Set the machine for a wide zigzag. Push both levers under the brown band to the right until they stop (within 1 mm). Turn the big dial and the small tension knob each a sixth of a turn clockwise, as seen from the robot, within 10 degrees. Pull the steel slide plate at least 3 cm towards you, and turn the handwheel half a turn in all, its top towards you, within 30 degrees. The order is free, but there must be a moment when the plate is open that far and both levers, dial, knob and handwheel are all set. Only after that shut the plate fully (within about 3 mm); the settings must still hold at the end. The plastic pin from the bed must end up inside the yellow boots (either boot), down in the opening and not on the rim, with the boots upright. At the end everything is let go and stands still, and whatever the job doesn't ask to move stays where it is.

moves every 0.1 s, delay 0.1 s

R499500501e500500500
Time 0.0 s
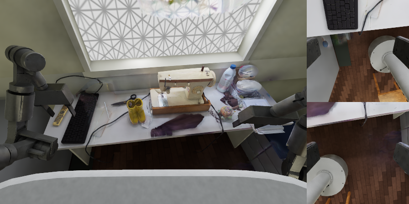C550 R608647336498596527600504495094e629637283 L393646352499600497600501502094e383624305 E500550

R498501504501499500500e498501498
R496502507503498501500e497503496
R493504510504498501500e496505494
R491506514504498501500e494506493
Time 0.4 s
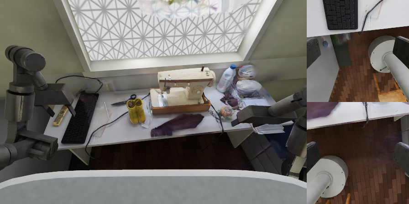C550 R607648339496595530600505497094e628639281 L393646352499600497600501502094e383624305 E500550

R489507517505497502500e492507491
R487508519506496503500e491509489
R486510520507496502500e490510487
R484511522508496502500e489511485
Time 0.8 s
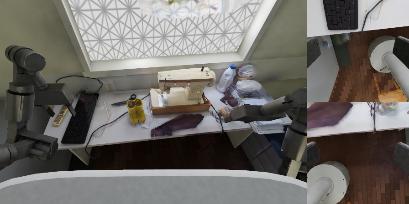C550 R602651346492592537600508503094e625642278 L393646352499600497600501502094e383624305 E500550

R483511524509495502500e488511484
R483511525509496502500e487511482
R482512525510496502500e486511481
R482512525511496502500e485512478
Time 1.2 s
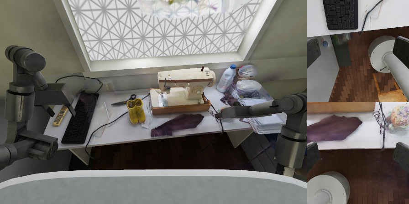C550 R594656357486586549599510511094e620646271 L393646352499600497600501502094e383624305 E500550

R482513523511497501500e484511477
R483512523512497501500e483511476
R484512522512497500500e482510474
R485512519512498500500e482509474
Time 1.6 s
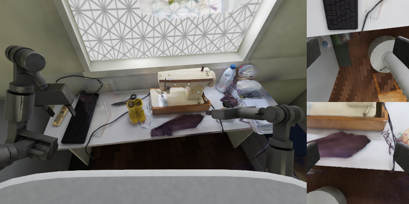C550 R585663369481574564598508519094e612652259 L393646352499600497600501502094e383624305 E500550

R487511517512499499500e482508472
R489511515512499498500e481507471
R490511512513500498500e481506469
R491510509513501497500e481505468
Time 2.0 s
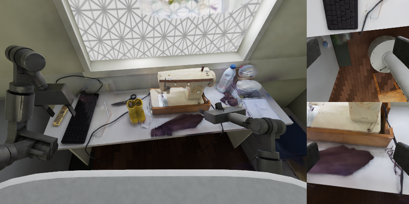C550 R580668377482561577598502522094e604655247 L393646352499600497600501502094e383624305 E500550

R493510506513501496500e480503469
R495509503512502496500e480502469
R496508499512502495500e481500469
R498506495512503494500e481499469
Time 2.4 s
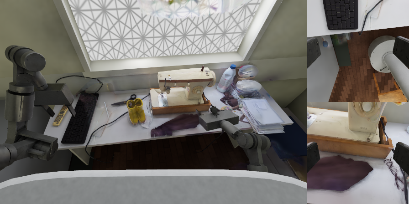C550 R578672379486548587598493520094e596656235 L393646352499600497600501502094e383624305 E500550

R499505492511504494500e481497469
R499504489510503493500e481496471
R500503486510504493500e482495471
R501502484510505493500e482494471
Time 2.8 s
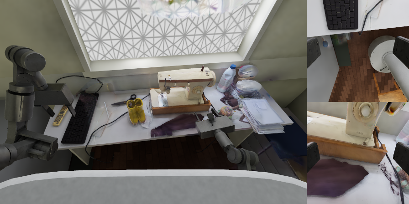C550 R577674375495533594597480513094e588655222 L393646352499600497600501502094e383624305 E500550

R501501481509504493500e483493473
R501499479509505493500e484492474
R502498478508505493500e484491476
R501497478507504492500e485491478
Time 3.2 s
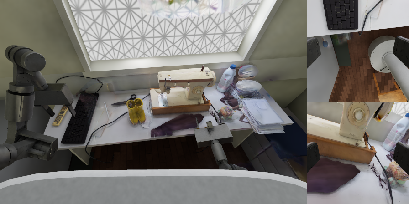C550 R577674366505518598594466501094e580651209 L393646352499600497600501502094e383624305 E500550

R502497477507505494500e485491479
R501496477506505493500e485490481
R501495478505505493500e488491483
R501494479505504495500e490492485
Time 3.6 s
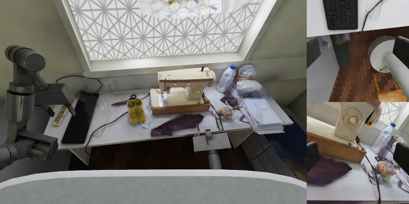C550 R577673357513509599590458492094e575648202 L393646352499600497600501502094e383624305 E500550

R500494481504504495500e491492486
R500495483503504495500e492493489
R500495486503503496500e493494491
R501496489503502496500e494495493
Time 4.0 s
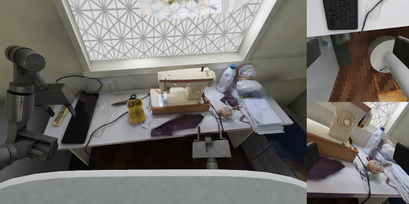C550 R577671349519502598586452484094e572645196 L393646352499600497600501502094e383624305 E500550

R501496492502501498500e496496495
R501497495e498498496
R501498498e499499499
R502498500
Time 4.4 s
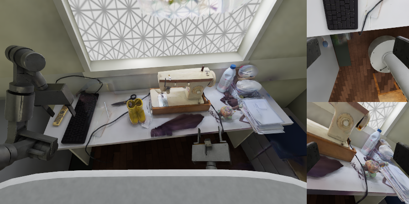C550 R576671346520500598585451483094e570644194 L393646352499600497600501502094e382624305 E500550

R502498500
R501498500
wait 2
B505501505
B509502510
B513503515
B516504518
B517505520
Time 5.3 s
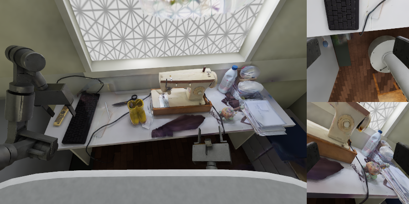C550 R576671347519500598585451483094e570644195 L392646352499600497600501502094e382624305 E500550

B517505521
B517505521
B516505521
B516504521
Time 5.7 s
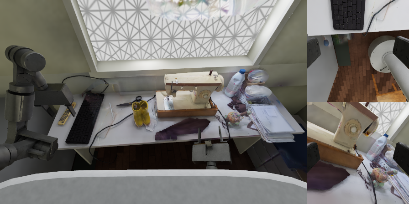C550 R573674349518500598586451485094e570647197 L390649351499600497600501504094e380627304 E500550

B516504521
B517504521
B517505521
B517505521
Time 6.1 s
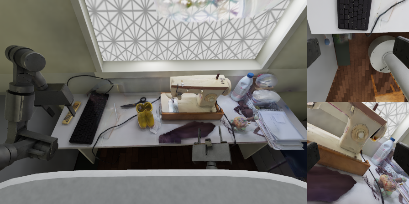C550 R580673349518500598585451484094e576646197 L396648352499600497600501503094e386626306 E500550

B517505521
B516505521
B516504521
B516504521
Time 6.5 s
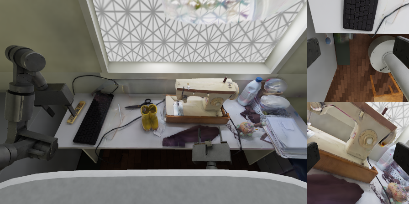C551 R576671348517500599586451485094e574644196 L393646349499600496600501505094e383624303 E500550

B517504521
B517505521
B517505521
B517505521
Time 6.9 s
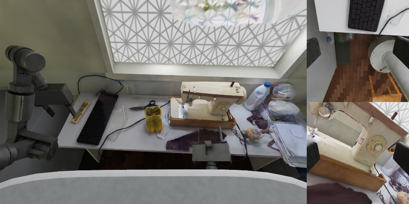C550 R572671352518500598586451484094e569644200 L388646354499600497600501504094e379624308 E500550

B517504521
B517504521
B516504521
B516505521
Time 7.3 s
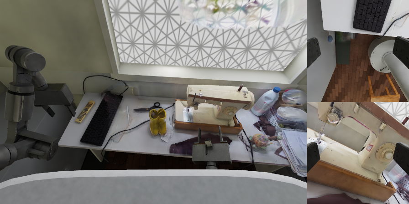C550 R576674350518500598586451484094e572647198 L393649352499600497600501504094e383627306 E500550

B516505521
B517505521
B517505521
B517504521
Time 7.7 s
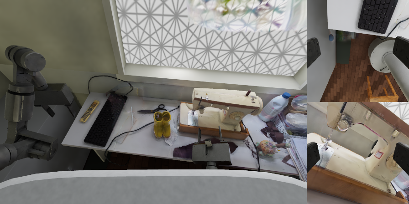C550 R574672345519500598585451484094e570645193 L391647349499600497600501503094e381625302 E500550

B517504521
B517504520
B512503515
B508502509
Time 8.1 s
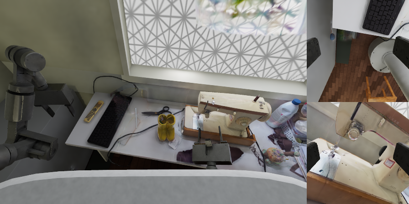C550 R577672349520500598585451483094e571645197 L394647354499600497600501502094e383626308 E500550

hold
hold
hold
hold
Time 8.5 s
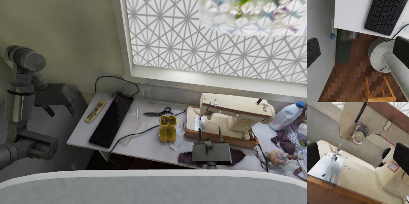C550 R578672349520500598585451483094e571646197 L394647354499600497600501502094e384626308 E500550

hold
R502500506500500499485
R503499512500500499485
R503498512500500500495
R503499512500500500482
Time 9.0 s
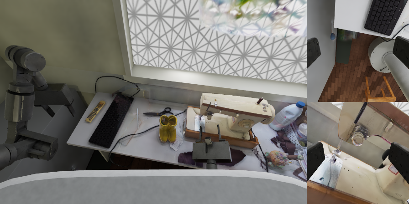C550 R578672351520500598585451482081e571646199 L394647354499600497600501502094e384626308 E500550

R503499513500500500483
R503498512500500500494
R503498512500500500482
R504499513500500500483
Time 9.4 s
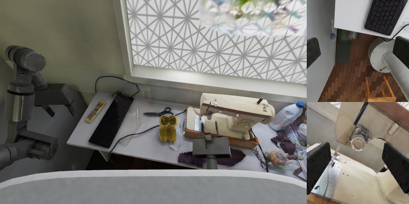C550 R579672357520500598585451483053e571648204 L394647354499600497600501502094e384626308 E500550

R503498512501500500494
R503499512501500500495
R503499513
R502499508
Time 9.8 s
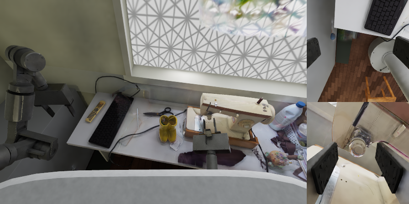C550 R581672362520499598585451482046e572650208 L394647354499600497600501502094e384626308 E500550

R501500506
R502500508
R502499507e507503506
R500499503500500499471e506502503
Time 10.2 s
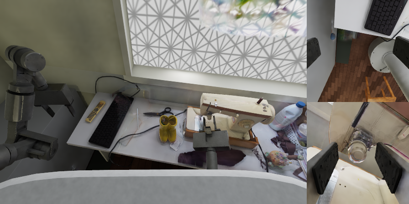C550 R582672365520499598585450482046e573651211 L394647354499600497600501502094e384626308 E500550

R500500501500500500471
R500500500500500500490
R500499500500500500494
R500499500500500500494
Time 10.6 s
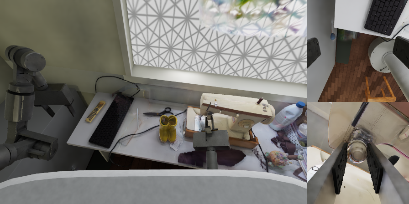C550 R582672366520499598585450482023e575652211 L394647354499600497600501502094e384626308 E500550

R500500500500500500494
R500500500504500520504
R500499500508500539500
R500499500509500543500
R500500500509500543500
R500500500509500542500
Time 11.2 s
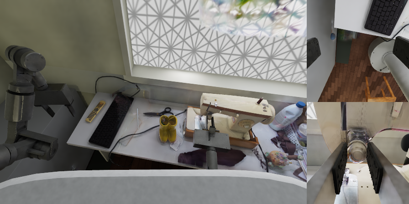C550 R582671366521499598598505479023e578653212 L394647354499600497600501502094e384626308 E500550

R500499500509500543500
R500499500505500523533
R500500500501500503533
R500500500500500500515
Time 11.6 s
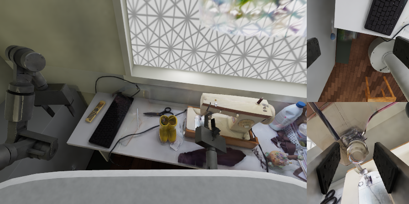C550 R582671365522499598584550482056e583654212 L394647354499600497600501502094e384626308 E500550

hold
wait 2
R499496496
R498492491
R498492489
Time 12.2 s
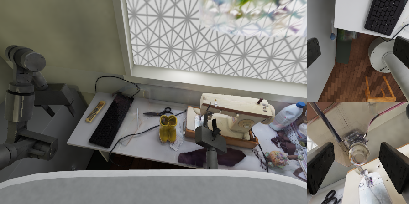C550 R582670365521499598585550482055e583654211 L394647354499600497600501502094e384626308 E500550

R497492489
R497493489
R498493489e501497488
R499496493e503498493
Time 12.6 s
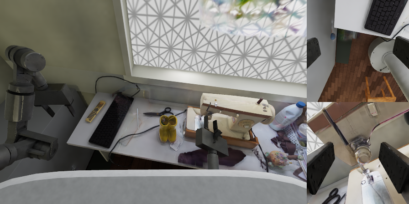C550 R581666359521499598585550482056e581652206 L394647354499600497600501502094e384626308 E500550

R499499498
hold
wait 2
R503496499499499496500e501499497
R511488499498499486500e501497493
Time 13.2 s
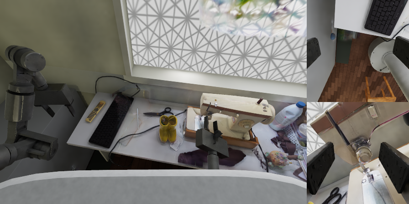C550 R580665359521499598586548482056e581651204 L394647354499600497600501502094e384626308 E500550

R522484497496499475500e500496490
R530485495494500469500e500495488
R532491493493501471500e501495489
R522496494495501481500e501497492
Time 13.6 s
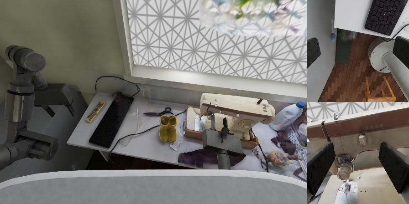C550 R592659357520499598598508480056e582650201 L394647354499600497600501502094e384626308 E500550

R509499497498501493500e500498497
hold
hold
hold
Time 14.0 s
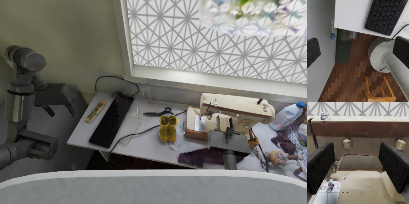C550 R595658356521499598598501479056e582650200 L394647354499600497600501502094e384626308 E500550

hold
R501500506
R502500511
R502499513
R503500513
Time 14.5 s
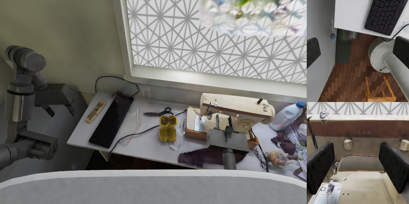C550 R595659359520499598598501480056e582650202 L394647354499600497600501502094e384626308 E500550

R504500512
R505500510
R508500504
R510499499
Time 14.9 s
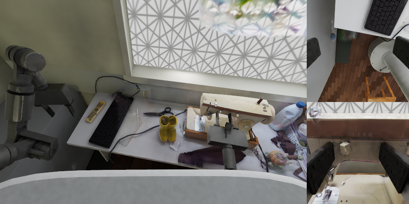C550 R597659363520499598598500480056e583652206 L394647354499600497600501502094e384626308 E500550

R511499498
R511500497
R511500497
R511500497
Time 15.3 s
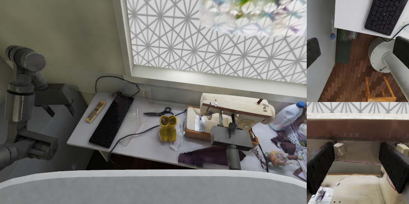C550 R601659363520499598598500480056e587652206 L394647354499600497600501502094e383626308 E500550

R511500497
R511500497
R511500498
R511500498
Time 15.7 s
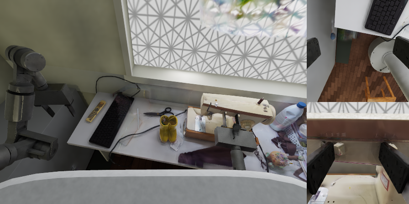C550 R606659361520499598598500480056e591652204 L394647354499600497600501502094e383626308 E500550

R507499498500500500512
R503499499500500500511
hold
R503499500
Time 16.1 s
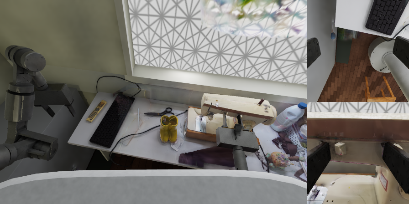C550 R606659361519500598598500481066e593652204 L394647354499600497600501502094e384626308 E500550

R503499500
R503499500
R498499500
R494499499
R494499499
R496497495
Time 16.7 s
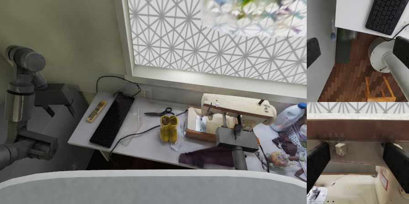C550 R606659361520499598598501480067e592652203 L394647354499600497600501502094e384626308 E500550

R497493490
R497492488
R498493488
R498493489
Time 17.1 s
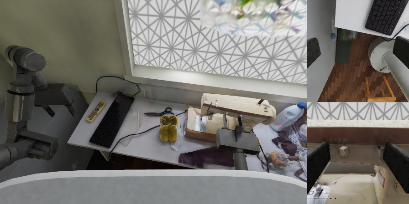C550 R604656356520499598598501480067e590651199 L394647354499600497600501502094e384626308 E500550

R498495492
R499498496
hold
hold
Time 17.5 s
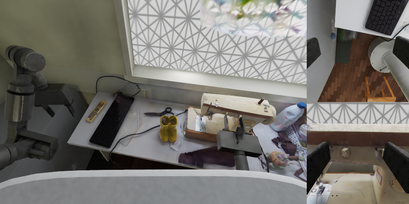C550 R604655354520499598598501480067e591650197 L394647354499600497600501502094e384626308 E500550

hold
R516515496498501491500e515500498
R551547487493501470500e547500494
R577562478491500457500e570496491
R565543480493499465500e558493493
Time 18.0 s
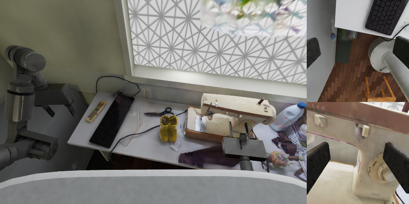C550 R618668350521500598594471480067e600649195 L394647354499600497600501502094e384626308 E500550

R528516491497499486500e525496497
R504501499
R500499500
hold
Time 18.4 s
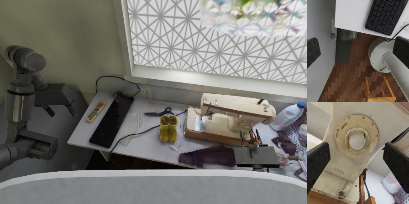C550 R631676346520500598585450482067e613648194 L394647354499600497600501502094e384626308 E500550

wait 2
R501499506500500500496
R502498512
R502498511
R502498511
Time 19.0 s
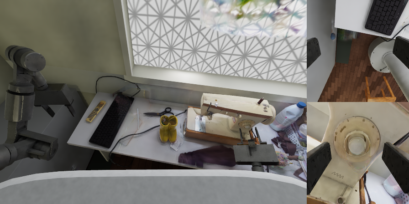C550 R631675349520500598585451482064e613649196 L394647354499600497600501502094e384626308 E500550

R502498512
R501499508
R501500507
R502500509
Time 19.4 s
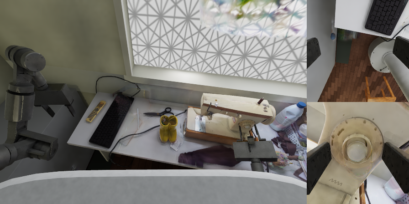C550 R631675353520500598585451482064e613650199 L394647354499600497600501502094e384626308 E500550

R501499506
R500499502500500500467
R500500500500500500467
R500500500500500500487
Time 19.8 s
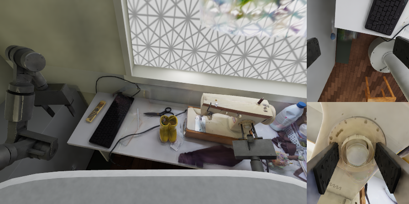C550 R632675355521500598585451482039e614651201 L394647354499600497600501502094e384626308 E500550

R500500500500500500493
R500500500500500500493
R500499500500500500493
R500499500504500519490
R500500500508500539490
R500500500509500543490
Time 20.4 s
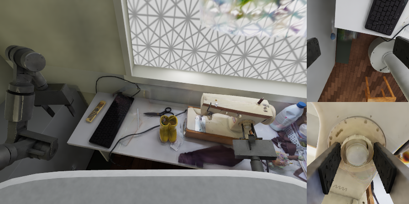C550 R632675355521500598594471480039e615651201 L394647354499600497600501502094e384626308 E500550

R500500500509500543490
R500500500509499543490
R500500500509499543490
R500499500504500523524
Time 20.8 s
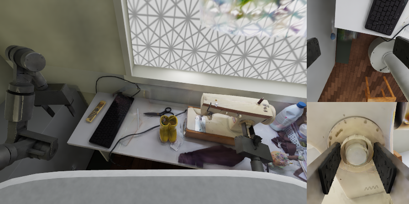C550 R632675355521499598586548482039e622650202 L394647354499600497600501502094e384626308 E500550

R500499500500500503524
R500500500500500500509
hold
hold
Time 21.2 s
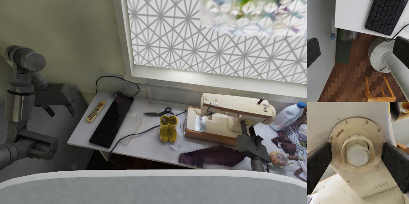C550 R632674355521500598585550482062e623650202 L394647354499600497600501502094e384626308 E500550

hold
R499496496
R498493491
R498492488
R497493488
R497493489
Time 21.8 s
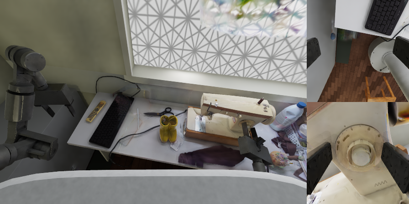C550 R631671351520500598585550483062e623648198 L394647354499600497600501502094e384626308 E500550

R498493489
R499495491
R499498496
hold
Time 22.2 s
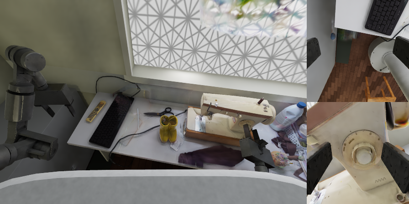C550 R630669347520500598585550482062e622646194 L394647354499600497600501502094e384626308 E500550

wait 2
R503499499500499499500e506498500
R510498498501497496500e522494500
R519497497501493492500e541487500
R526496495501490488500e557478500
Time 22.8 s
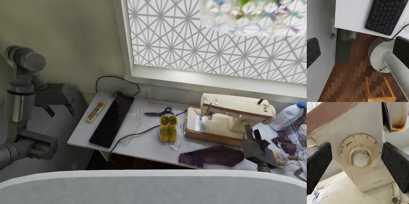C550 R633668347517498599587548486062e629644194 L394647354499600497600501502094e384626308 E500550

R529496492501487485500e568469502
R531496490499484485500e573460504
R533496488497482485500e572451506
R533497486495481485500e566446509
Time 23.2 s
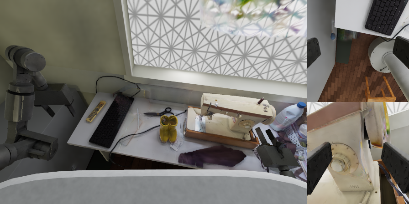C550 R648667342492498600596527508062e659627195 L394647354499600497600501502094e384626308 E500550

R531498486493483486500e556446510
R528499486492486488500e545450510
R523499488493489491500e532459509
R515499492496494495500e518475506
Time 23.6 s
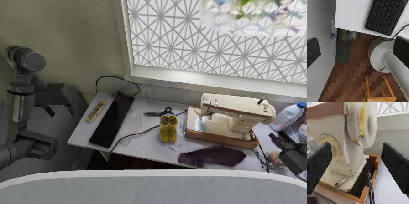C550 R660666336471512595595513527062e679609199 L394647354499600497600501502094e384626308 E500550

R506499497498498498500e506490502
hold
hold
hold
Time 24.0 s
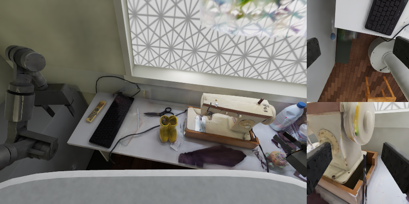C550 R661666335470514594595512529062e683604200 L394647354499600497600501502094e384626308 E500550

hold
R501497509499497498500e506496510
R511491526497491492500e519485529
R529482537495490486500e527473538
R533481530496494487500e521474528
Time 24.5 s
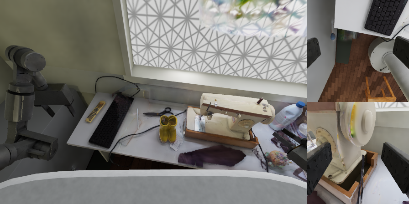C550 R664665342463520591593507536062e687601206 L394647354499600497600501502094e383626308 E500550

R517490513499498494500e509488511
R503497502
hold
hold
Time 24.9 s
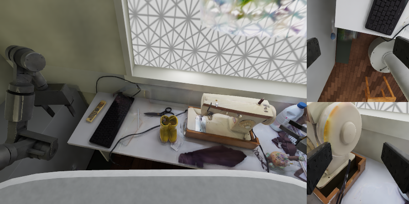C550 R671661347462526589592501539062e691595212 L394647354499600497600501502094e384626308 E500550

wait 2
R501499506500502500506
R502497511500504500506
R502496513500504500507
R501497513500504500506
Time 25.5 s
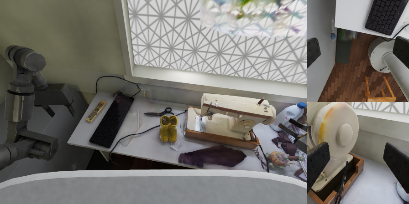C550 R672660351466526591594500535072e691596213 L394647354499600497600501502094e384626308 E500550

R501496513500505500507
R501496512500505500506
R502497512500504500507
R502497513500504500506
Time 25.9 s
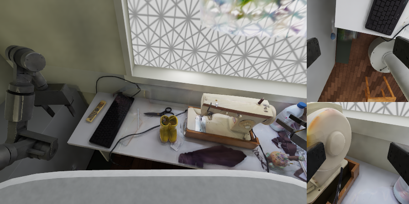C550 R673659355472526593596500529081e691597214 L394647354499600497600501502094e384626308 E500550

R497497507
R492499501
R491500499
R491500498
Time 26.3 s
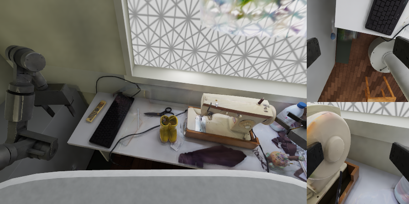C550 R671658358475526593597500526084e691598215 L394647354499600497600501502094e384626308 E500550

R492504495
R493507493
R494508493
R496509494
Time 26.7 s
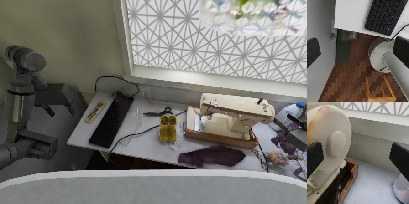C550 R670660356477526594597499525084e690599214 L394647354499600497600501502094e384626308 E500550

R496510496
R496510497
R497510498
R497511499
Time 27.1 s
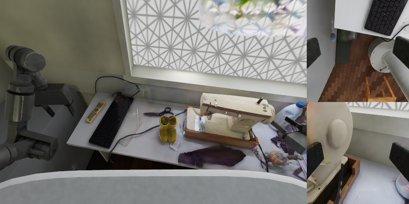C550 R670665355476526594597501524084e688603213 L394647354499600497600501502094e384626308 E500550

R497511500
R497510501
R498510503
R498510505
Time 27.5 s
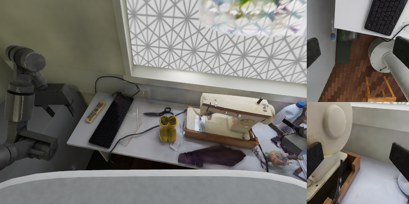C550 R670669355476526594597501524084e686606214 L394647354499600497600501502094e384626308 E500550

R498509506
R499508506
R499507507
R499506508
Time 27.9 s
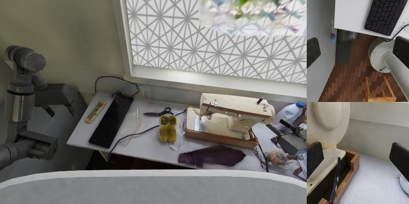C550 R670673358476526594597501524084e685610217 L394647354499600497600501502094e384626308 E500550

R499505509
R499504510
R499502511
R500500511
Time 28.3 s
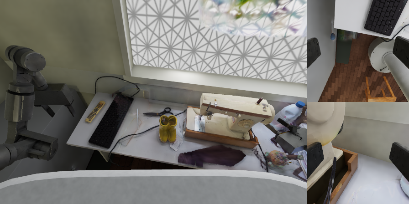C550 R671676361476526593597500525084e684613220 L394647354499600497600501502094e384626308 E500550

R500498511
R500497511
R500496511
R500495511
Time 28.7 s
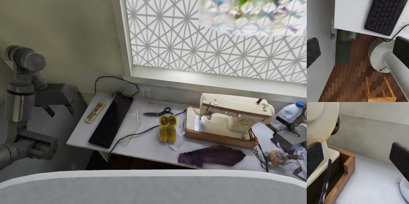C550 R672677366476527593597498525084e684613225 L394647354499600497600501502094e384626308 E500550

R500493510
R499491509
R500491508
R500491508
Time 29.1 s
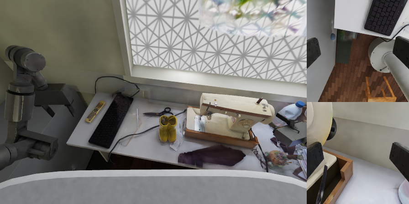C550 R672675369476527593597499525084e685613227 L394647354499600497600501502094e384626308 E500550

R499490507
R499489506
R501493503
R503497501
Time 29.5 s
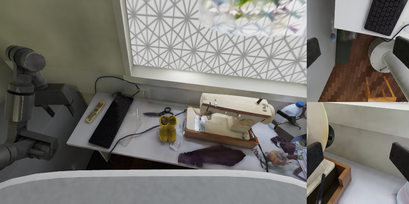C550 R673670372476526593597499525084e686611229 L394647354499600497600501502094e384626308 E500550

R503499501
R503499501
R503499501
R503500500
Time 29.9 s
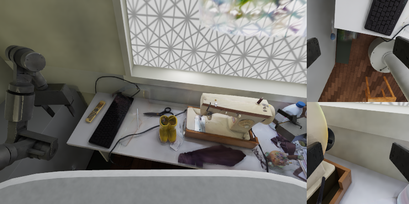C550 R674670373475526593597500526084e686611229 L394647354499600497600501502094e384626308 E500550

R503500500
R503500501
R502500501
R502499500
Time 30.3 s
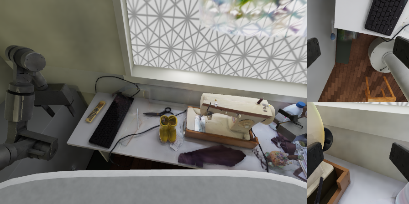C550 R675670373475526593597500526084e686611230 L394647354499600497600501502094e384626308 E500550

R501499500
R501499500500500500480
R501498499500500500480
R501497499500500500474
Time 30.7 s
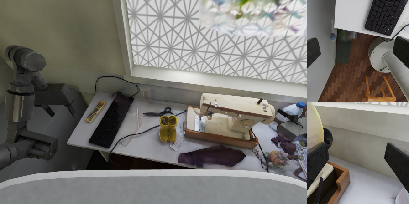C550 R675670373475526593597500526069e686611230 L394647354499600497600501502094e384626308 E500550

R501497499500500500479
R501497499500500500474
R501497499500500500478
R501498499500500500493
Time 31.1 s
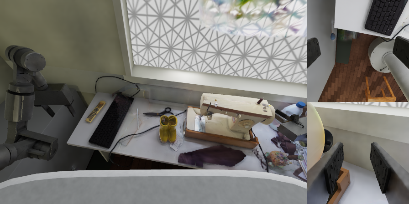C550 R675669373474525593596500526030e687610230 L394647354499600497600501502094e384626308 E500550

hold
hold
hold
R500501499500501500500e500499498
R499504494499503499500e501498493
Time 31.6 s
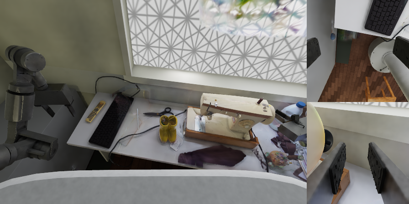C550 R675668372475525593597500526027e687610229 L394647354499600497600501502094e384626308 E500550

R498507487497505497500e502495486
R497510480496507496500e502492481
R496512474495508495500e503489478
R494512468494509495500e503486476
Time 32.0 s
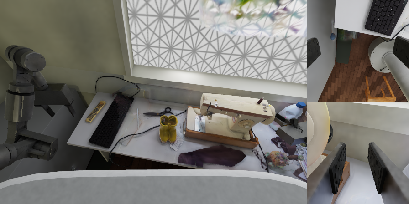C550 R674672366484531594598497518027e688607223 L394647354499600496600501502094e384626308 E500550

R494510463493509495500e504484476
R494510459492509495500e504481477
R494507458492508494500e504481479
R493505460493507495500e503482482
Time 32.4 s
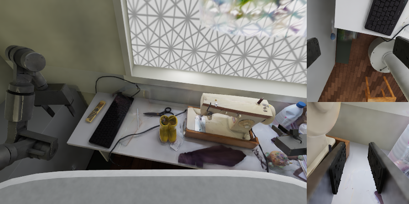C550 R671676350500541591599490505027e689601213 L394647354499600497600501502094e384626308 E500550

R494504464494506496500e502485486
R496501472495504496500e502488489
R498500483497502498500e501492494
R500500494e501497498
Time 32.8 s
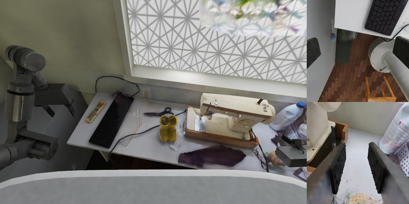C550 R668677337509548587599484498027e690595208 L394647354499600496600501502094e384626308 E500550

hold
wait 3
R498502500500502500500e497507500
R494506501501508499500e487526497
R490510500502514499500e474547495
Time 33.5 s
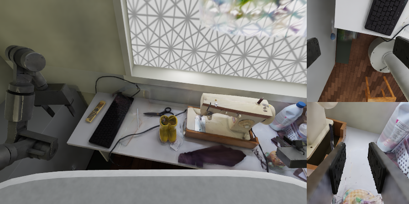C550 R669677336513548587598483494027e688598207 L394647354499600497600501502094e384626308 E500550

R486513497502518500500e463558494
R485513492501519500500e458558496
R486511488499517501500e461547497
R491506491499511502500e473529498
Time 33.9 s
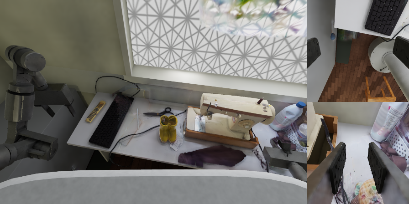C550 R664683333536547581593482469027e675619205 L394647354499600497600501502094e384626308 E500550

R496502497500504501500e489511499
hold
hold
hold
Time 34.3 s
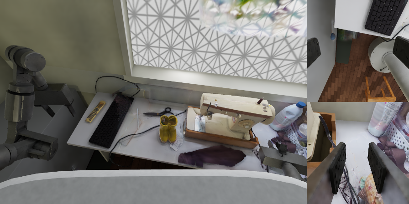C550 R661683332540547578592483463027e667627205 L394647354499600497600501502094e384626308 E500550

hold
R498502503500503501500e493508504
R490506511500510504500e474529516
R476511520500516509500e451550531
R459513526498518513500e434557544
R444512527496517515500e428551552
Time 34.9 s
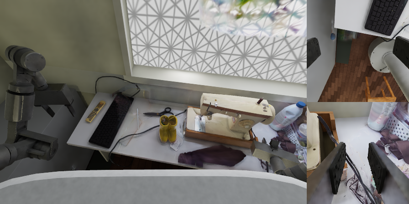C550 R655687338549552570585489448027e655639214 L394647354499600497600501502094e384626308 E500550

R441508523496512515500e435536549
R457503515497506510500e457519532
R482500507499502504500e483507514
R496499502
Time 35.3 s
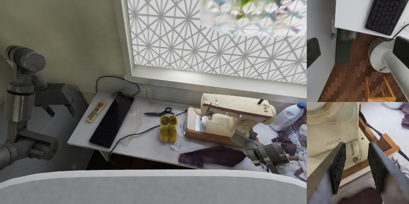C550 R635690347549564560577501436027e632653230 L394647354499600497600501502094e384626308 E500550

hold
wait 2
R503503502500501500500
R506506505
R507506506500501500500
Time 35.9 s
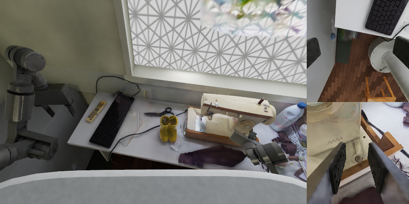C550 R636691346549564559577500436027e632653231 L394647354499600497600501502094e384626308 E500550

R507506505500502500500
R506506505
R506506506500502500500
R504505503
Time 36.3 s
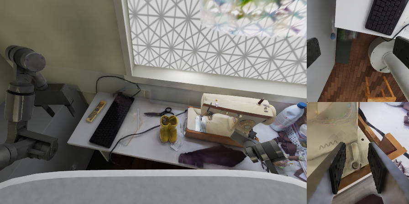C550 R640694349551564557575500434026e632653232 L394647354499600497600501502094e384626308 E500550

R501505501
R499504500
R498503499
R498503499
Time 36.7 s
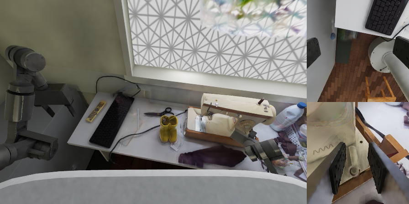C550 R640695349552564557574500433026e631654233 L394647354499600497600501502094e384626308 E500550

R499502499
R500501499500500500495
R500500500500499500495
R499500500500499500494
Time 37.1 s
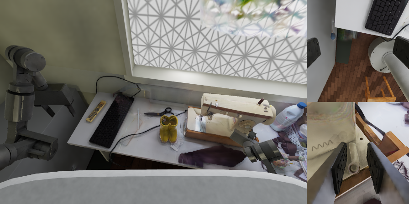C550 R640696349551564557574500433023e631654233 L394647354499600497600501502094e384626308 E500550

R500500500500500500494
R500500500500500500494
R500500500500500500494
R500500500500500500494
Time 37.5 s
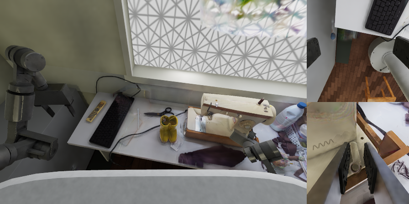C550 R639697349551564557575500433015e631654232 L394647354499600497600501502094e384626308 E500550

R500499500500500500495
R500499500500500500495
R500500500500500500495
R500500500500500500495
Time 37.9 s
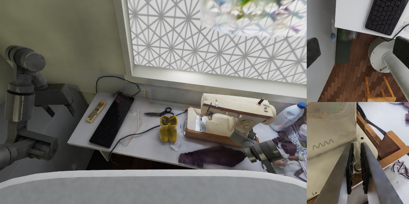C550 R639697349551564557575500433007e631654232 L394647354499600497600501502094e384626308 E500550

R500500500500500500495
R500500500500500500495
R500500500500500500507
hold
R499494499
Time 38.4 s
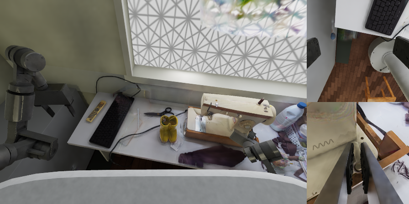C550 R639697349551564557575500433008e631654232 L394647354499600497600501502094e384626308 E500550

R498488498
R499491499
R498492498
R496489495
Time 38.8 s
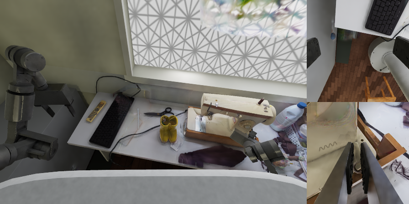C550 R639693348551564557575500433007e631654232 L394647354499600497600501502094e384626308 E500550

R495488494
R495489495
R495489495
R495488494
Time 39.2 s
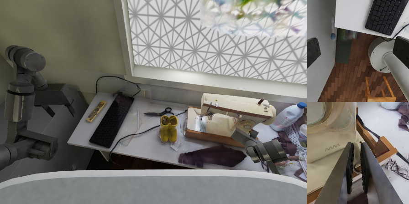C550 R637687346551564557575500433007e631654232 L394647354499600497600501502094e384626308 E500550

R496491495
R498496498
hold
hold
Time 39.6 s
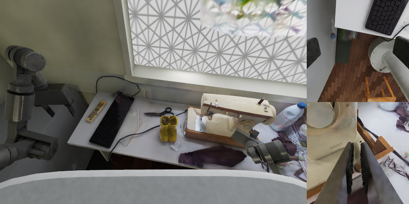C550 R635685345551564557575500433008e629654233 L394647354499600497600501502094e384626308 E500550

hold
R493502502499500501500e495501505
R472504507496500505500e481505520
R444504513492499510500e465507539
R417500517489497513500e451506554
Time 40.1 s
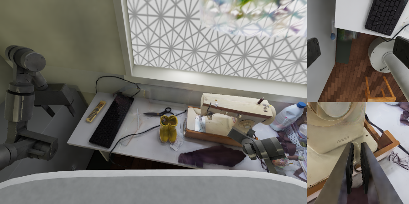C550 R624687347546571552574501433007e621655242 L394647355499600497600501502094e384626308 E500550

R398490517487493514500e442500563
R389477513486489514500e438491565
R392467507487486512500e440484561
R405462501490485509500e447479552
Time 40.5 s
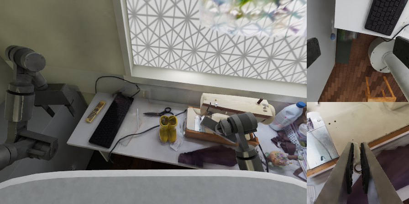C550 R579679352523588540583503445007e599653266 L394647354499600497600501502094e383626308 E500550

R427465497492487506500e458480539
R457477496495492503500e474486523
R484490499499497501500e490494508
R497498500
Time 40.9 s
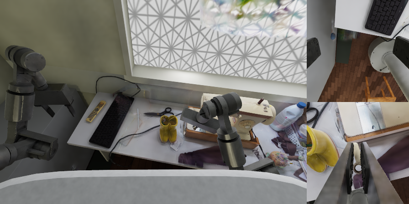C550 R558669351513592536590504456008e585647279 L394647354499600497600501502094e384626308 E500550

hold
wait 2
R496501503499498500500e499498503
R485503511497493500500e496493512
R473505519494487500500e493487522
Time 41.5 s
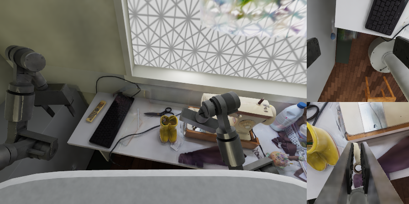C550 R556670352513593535591503458008e584646281 L394647354499600497600501502094e384626308 E500550

R465506523492483500500e491481530
R462506524492482500500e490477533
R463504522492482500500e489475532
R467502518492484501500e490475529
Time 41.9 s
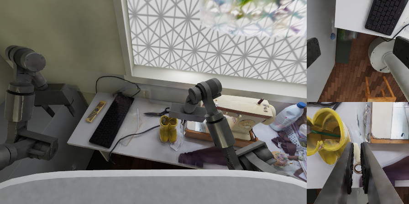C550 R542674361505597525598499483008e581639292 L394647354499600497600501502094e384626308 E500550

R475500514494488501500e492479523
R486499508497493500500e495487514
R495499503e498495505
hold
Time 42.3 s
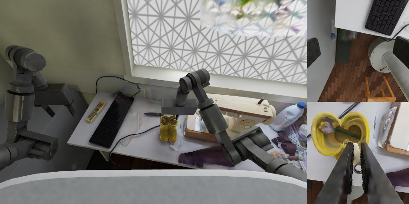C550 R533674366501598518600499498008e578632300 L394647354499600497600501502094e384626308 E500550

hold
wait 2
R499505503
R498510505
R498512505
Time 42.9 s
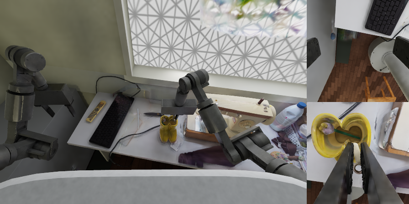C550 R533676367501598518600500498008e578631300 L394647354499600497600501502094e384626308 E500550

R498512505
R499512505
R500513504
R500513503
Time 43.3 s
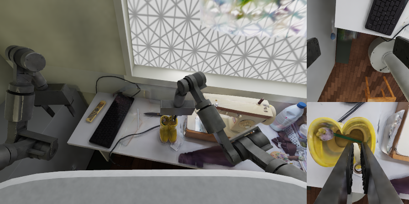C550 R532681369501598518600500498008e578632300 L394647354499600497600501502094e384626308 E500550

R500513503
R500513503e505500502
R500512503e506500502
R501513503
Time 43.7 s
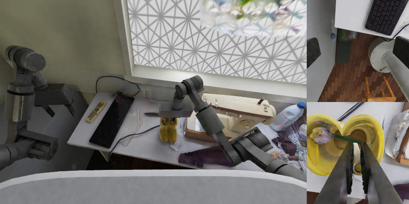C550 R531687370500598518600500499008e578632299 L394647354499600497600501502094e384626308 E500550

R500513502
R500513502
R501514502
R500513502
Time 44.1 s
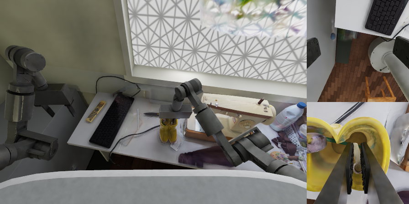C550 R531692371500598518600500499008e579633299 L394647354499600497600501502094e384626308 E500550

R500513502
R500513502
R500513502
R500513502
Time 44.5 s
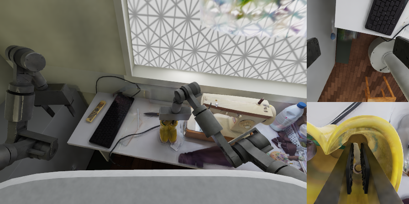C550 R532699373500598518600500498008e579634299 L394647354499600497600501502094e384626308 E500550

R500513502e504499503
R500507501500500500514e504498503
R501501501500500500506
hold
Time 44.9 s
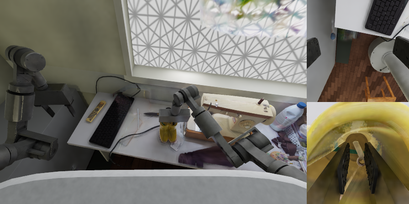C550 R531702372501598518600499499016e580634299 L394647354499600497600501502094e384626308 E500550

hold
hold
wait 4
R500494499
R500488498
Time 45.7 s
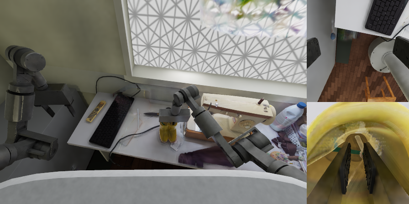C550 R531702372501598518600499499014e580634299 L394647354499600497600501502094e384626308 E500550

R499486498
R500486498
R500486498
R500488498
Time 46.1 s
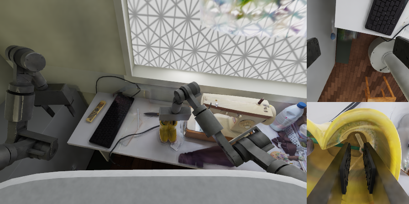C550 R531696371501598518600499499014e580633299 L394647354499600497600501502094e384626308 E500550

R500488498
R500487498
R500486498
R500486497
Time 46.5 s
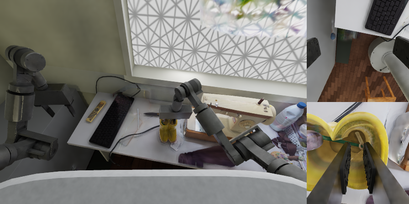C550 R531691371501598518600499499014e580632300 L394647354499600497600501502094e384626308 E500550

R500487497
R500489498
R500488498
R500487498
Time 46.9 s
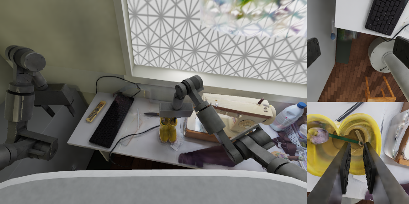C550 R531685369501598518600499499014e580631301 L394647354499600497600501502094e384626308 E500550

R500486498
R500486498
R500486498
R500488498
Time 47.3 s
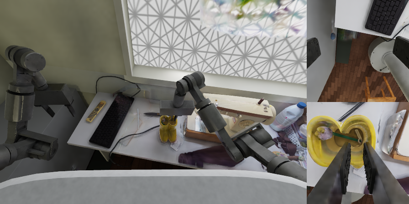C550 R532679368501598518600499499014e580630302 L394647354499600497600501502094e384626308 E500550

R499494499
hold
hold
hold
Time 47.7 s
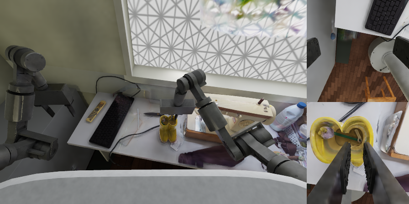C550 R532677368501598518600499499014e580630303 L394647354499600497600501502094e384626308 E500550

R504499500502501499500e501503497
R513497501507503496500e503510489
R522493500512505494500e505518481
R525488498515507494500e506521476
R524488496514507495500e505520476
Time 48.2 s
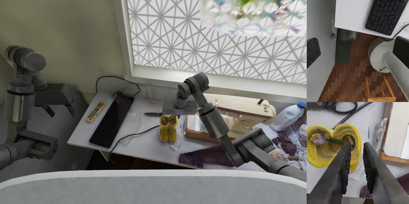C550 R539673369509594534599493491014e581635297 L394647354499600497600501502094e384626308 E500550

R516491496509504497500e504513483
R506497497504501499500e502505493
hold
hold
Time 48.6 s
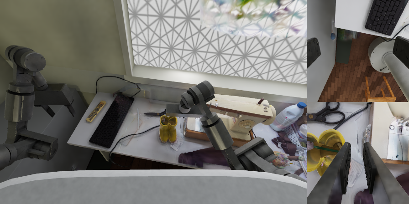C550 R543671367513590541599491487014e583640291 L394647354499600497600501502094e384626308 E500550

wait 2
R504505501502502500500e502505493
R514518500510507500500e510519472
R525529494518510501500e519534445
R530531483521509501500e525538426
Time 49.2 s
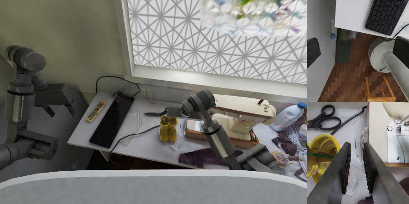C550 R549678368517583554597496477014e587647279 L394647354499600497600501502094e384626308 E500550

R527522475521507502500e526532421
R519511472518504502500e522521429
R511505479511501501500e514511453
R504503490504500500500e506503481
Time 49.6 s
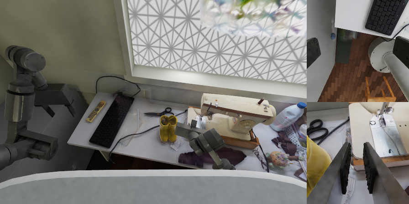C550 R557684358519567572595505470014e595657254 L394647355499600497600501502094e384626308 E500550

R501500498
hold
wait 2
R504501502501500500500e502500498
R515503507506502498500e510501491
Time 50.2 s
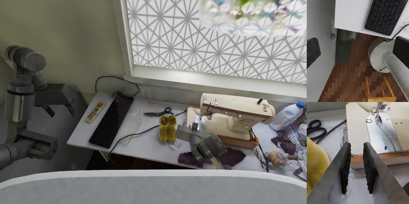C550 R557683358519566573595506470014e598658249 L394647354499600497600501502094e384626308 E500550

R527506511511502495500e518502484
R533507511514500493500e525502477
R532508509515498493500e528501474
R527508505514495493500e529499474
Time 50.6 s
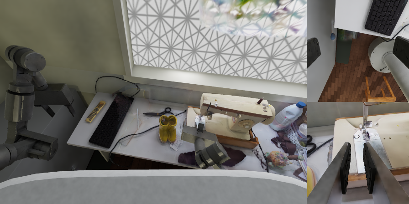C550 R570686363524547585595505470014e606658242 L394647354499600497600501502094e384626308 E500550

R519508500511493493500e527498476
R512508497508493494500e521498480
R506506497504495496500e513498487
R502503498e505499495
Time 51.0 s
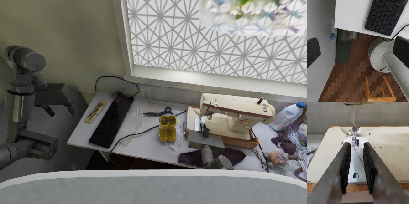C550 R576689363520535592598500479014e614658234 L394647354499600497600501502094e384626308 E500550

hold
hold
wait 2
R499504503
R499508505
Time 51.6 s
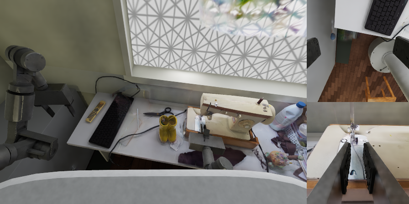C550 R576690363519535592598500480014e615658233 L394647354499600497600501502094e384626308 E500550

R499509506501500500504
R499510507
R499509505
R499508503
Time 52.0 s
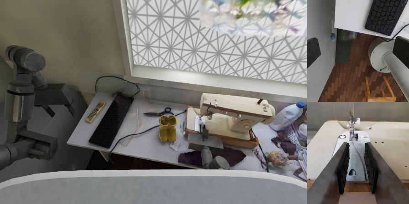C550 R577695365520534592598499479018e615658234 L394647354499600497600501502094e384626308 E500550

R500507501
R500506499
R499506498
R499506498
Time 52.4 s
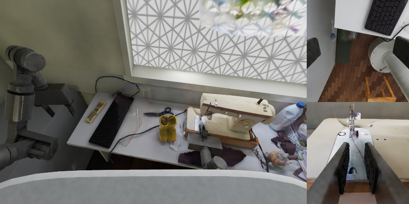C550 R577696366520532593598500479018e614658235 L394647354499600497600501502094e384626308 E500550

R498504495
R498502492
R498502491
R498503492
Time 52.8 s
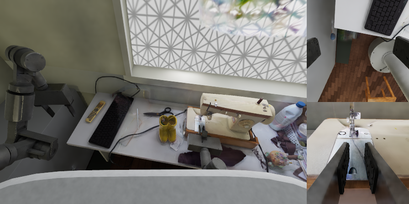C550 R576696364520532593598500479018e614658234 L394647354499600497600501502094e384626308 E500550

R498503492
R498502492
R498502493
R498503494
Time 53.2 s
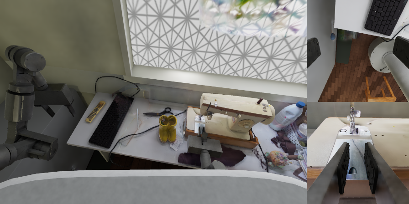C550 R576696361520532593598500479018e614658232 L394647354499600497600501502094e384626308 E500550

R498503494
R499502495
R499502495
R498502495
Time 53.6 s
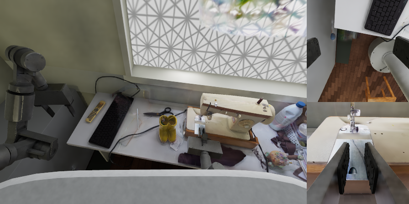C550 R575696360520532593598500479018e614658230 L394647354499600497600501502094e384626308 E500550

R498503495
R499502496
R499502497
R499503496
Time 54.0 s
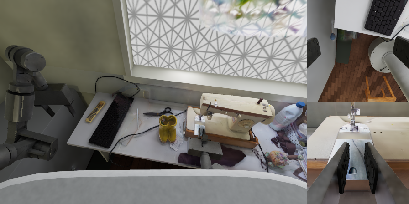C550 R575696359520532593598500479018e614658229 L394647354499600497600501502094e384626308 E500550

R499502496
R498502496
R498502496
R499502496
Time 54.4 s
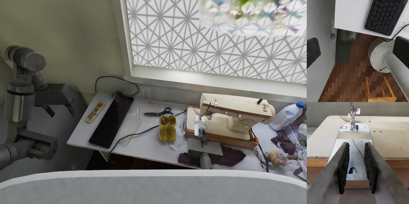C550 R575696358520532593598500479018e614658229 L394647354499600497600501502094e384626308 E500550

R499503496
R499502496
R499502496
R499503497
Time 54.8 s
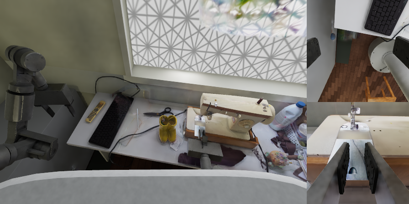C550 R575696357520532593598500479018e614658228 L394647354499600497600501502094e384626308 E500550

R499502498
R499502498
R499502498
R499502498
R499503498
R499502499
R500502499
R500503498
R499502498
R499502499
R499502499
R499502498
R500503498
R500502503
R501502507
R501502508
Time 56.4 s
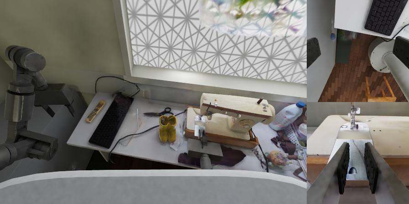C550 R575696358520532593598500479018e614658229 L394647354499600497600501502094e384626308 E500550

R501502509
R502502509
R502502508
R501502508
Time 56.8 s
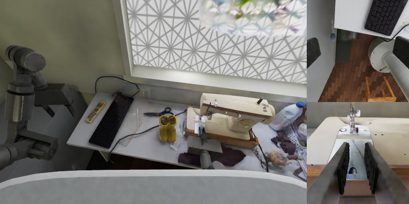C550 R576696362520532593598500479018e614658232 L394647354499600497600501502094e384626308 E500550

R501502509
R501502506
R500502503
R500501502
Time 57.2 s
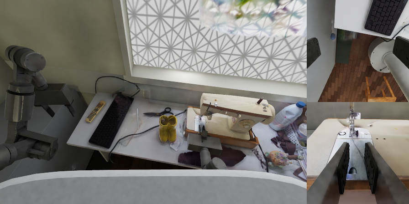C550 R576696365520532593598500479018e614658234 L394647354499600497600501502094e384626308 E500550

R500500502
R499499502
R500498502
R500493502499500501508
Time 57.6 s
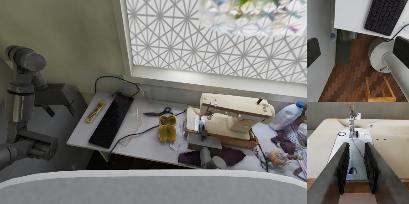C550 R576696366520533592598500479018e614658235 L394647355499600497600501502094e384626308 E500550

R501488503499500501508
R501488503
R500490499500500500523
R499491496500500500523
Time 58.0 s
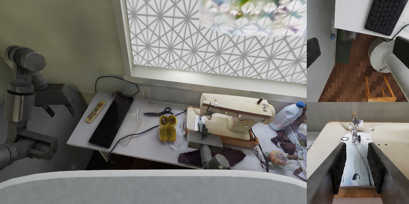C550 R575692366519534592598500480035e614658236 L394647354499600497600501502094e384626308 E500550

R499491495500500500528
R500491495500500500523
R500491495500500500527
R499491495500500500523
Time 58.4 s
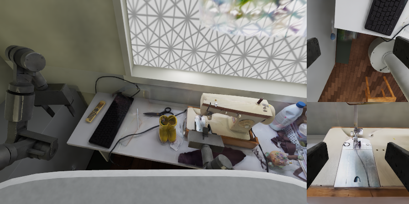C550 R575688365519534592598500480081e615658235 L394647354499600497600501502094e384626308 E500550

R499495497500500500505
hold
hold
hold
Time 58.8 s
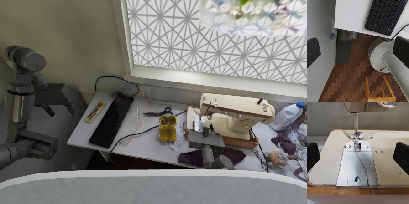C550 R575686364518534592598500480094e615658231 L394647354499600497600501502094e383626308 E500550

R498495486e500500489
R495483457e502498466
R495474437e505494451
R497478448e504494460
R500491478e501497483
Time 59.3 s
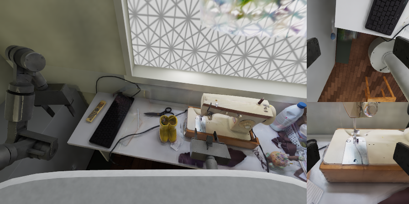C550 R573678343518534592598501480094e616657220 L394647355499600497600501502094e384626308 E500550

R501500496
hold
hold
hold
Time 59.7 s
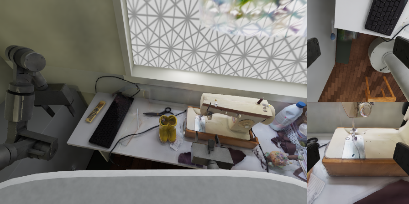C550 R573677342518534592598501480094e617656217 L394647354499600497600501502094e384626308 E500550

hold
hold
hold
hold
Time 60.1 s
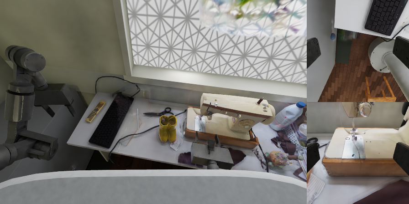C550 R573677342518534592598501480094e617656217 L394647354499600497600501502094e384626308 E500550

hold
hold
hold
hold
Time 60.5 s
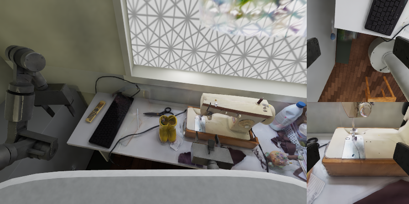C550 R573677342518534592598501480094e617656217 L394647354499600497600501502094e384626308 E500550

hold
hold
hold
hold
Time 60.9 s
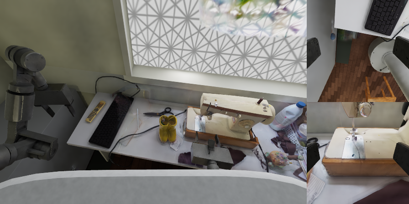C550 R573677342518534592598501480094e617656217 L394647354499600497600501502094e384626308 E500550

done
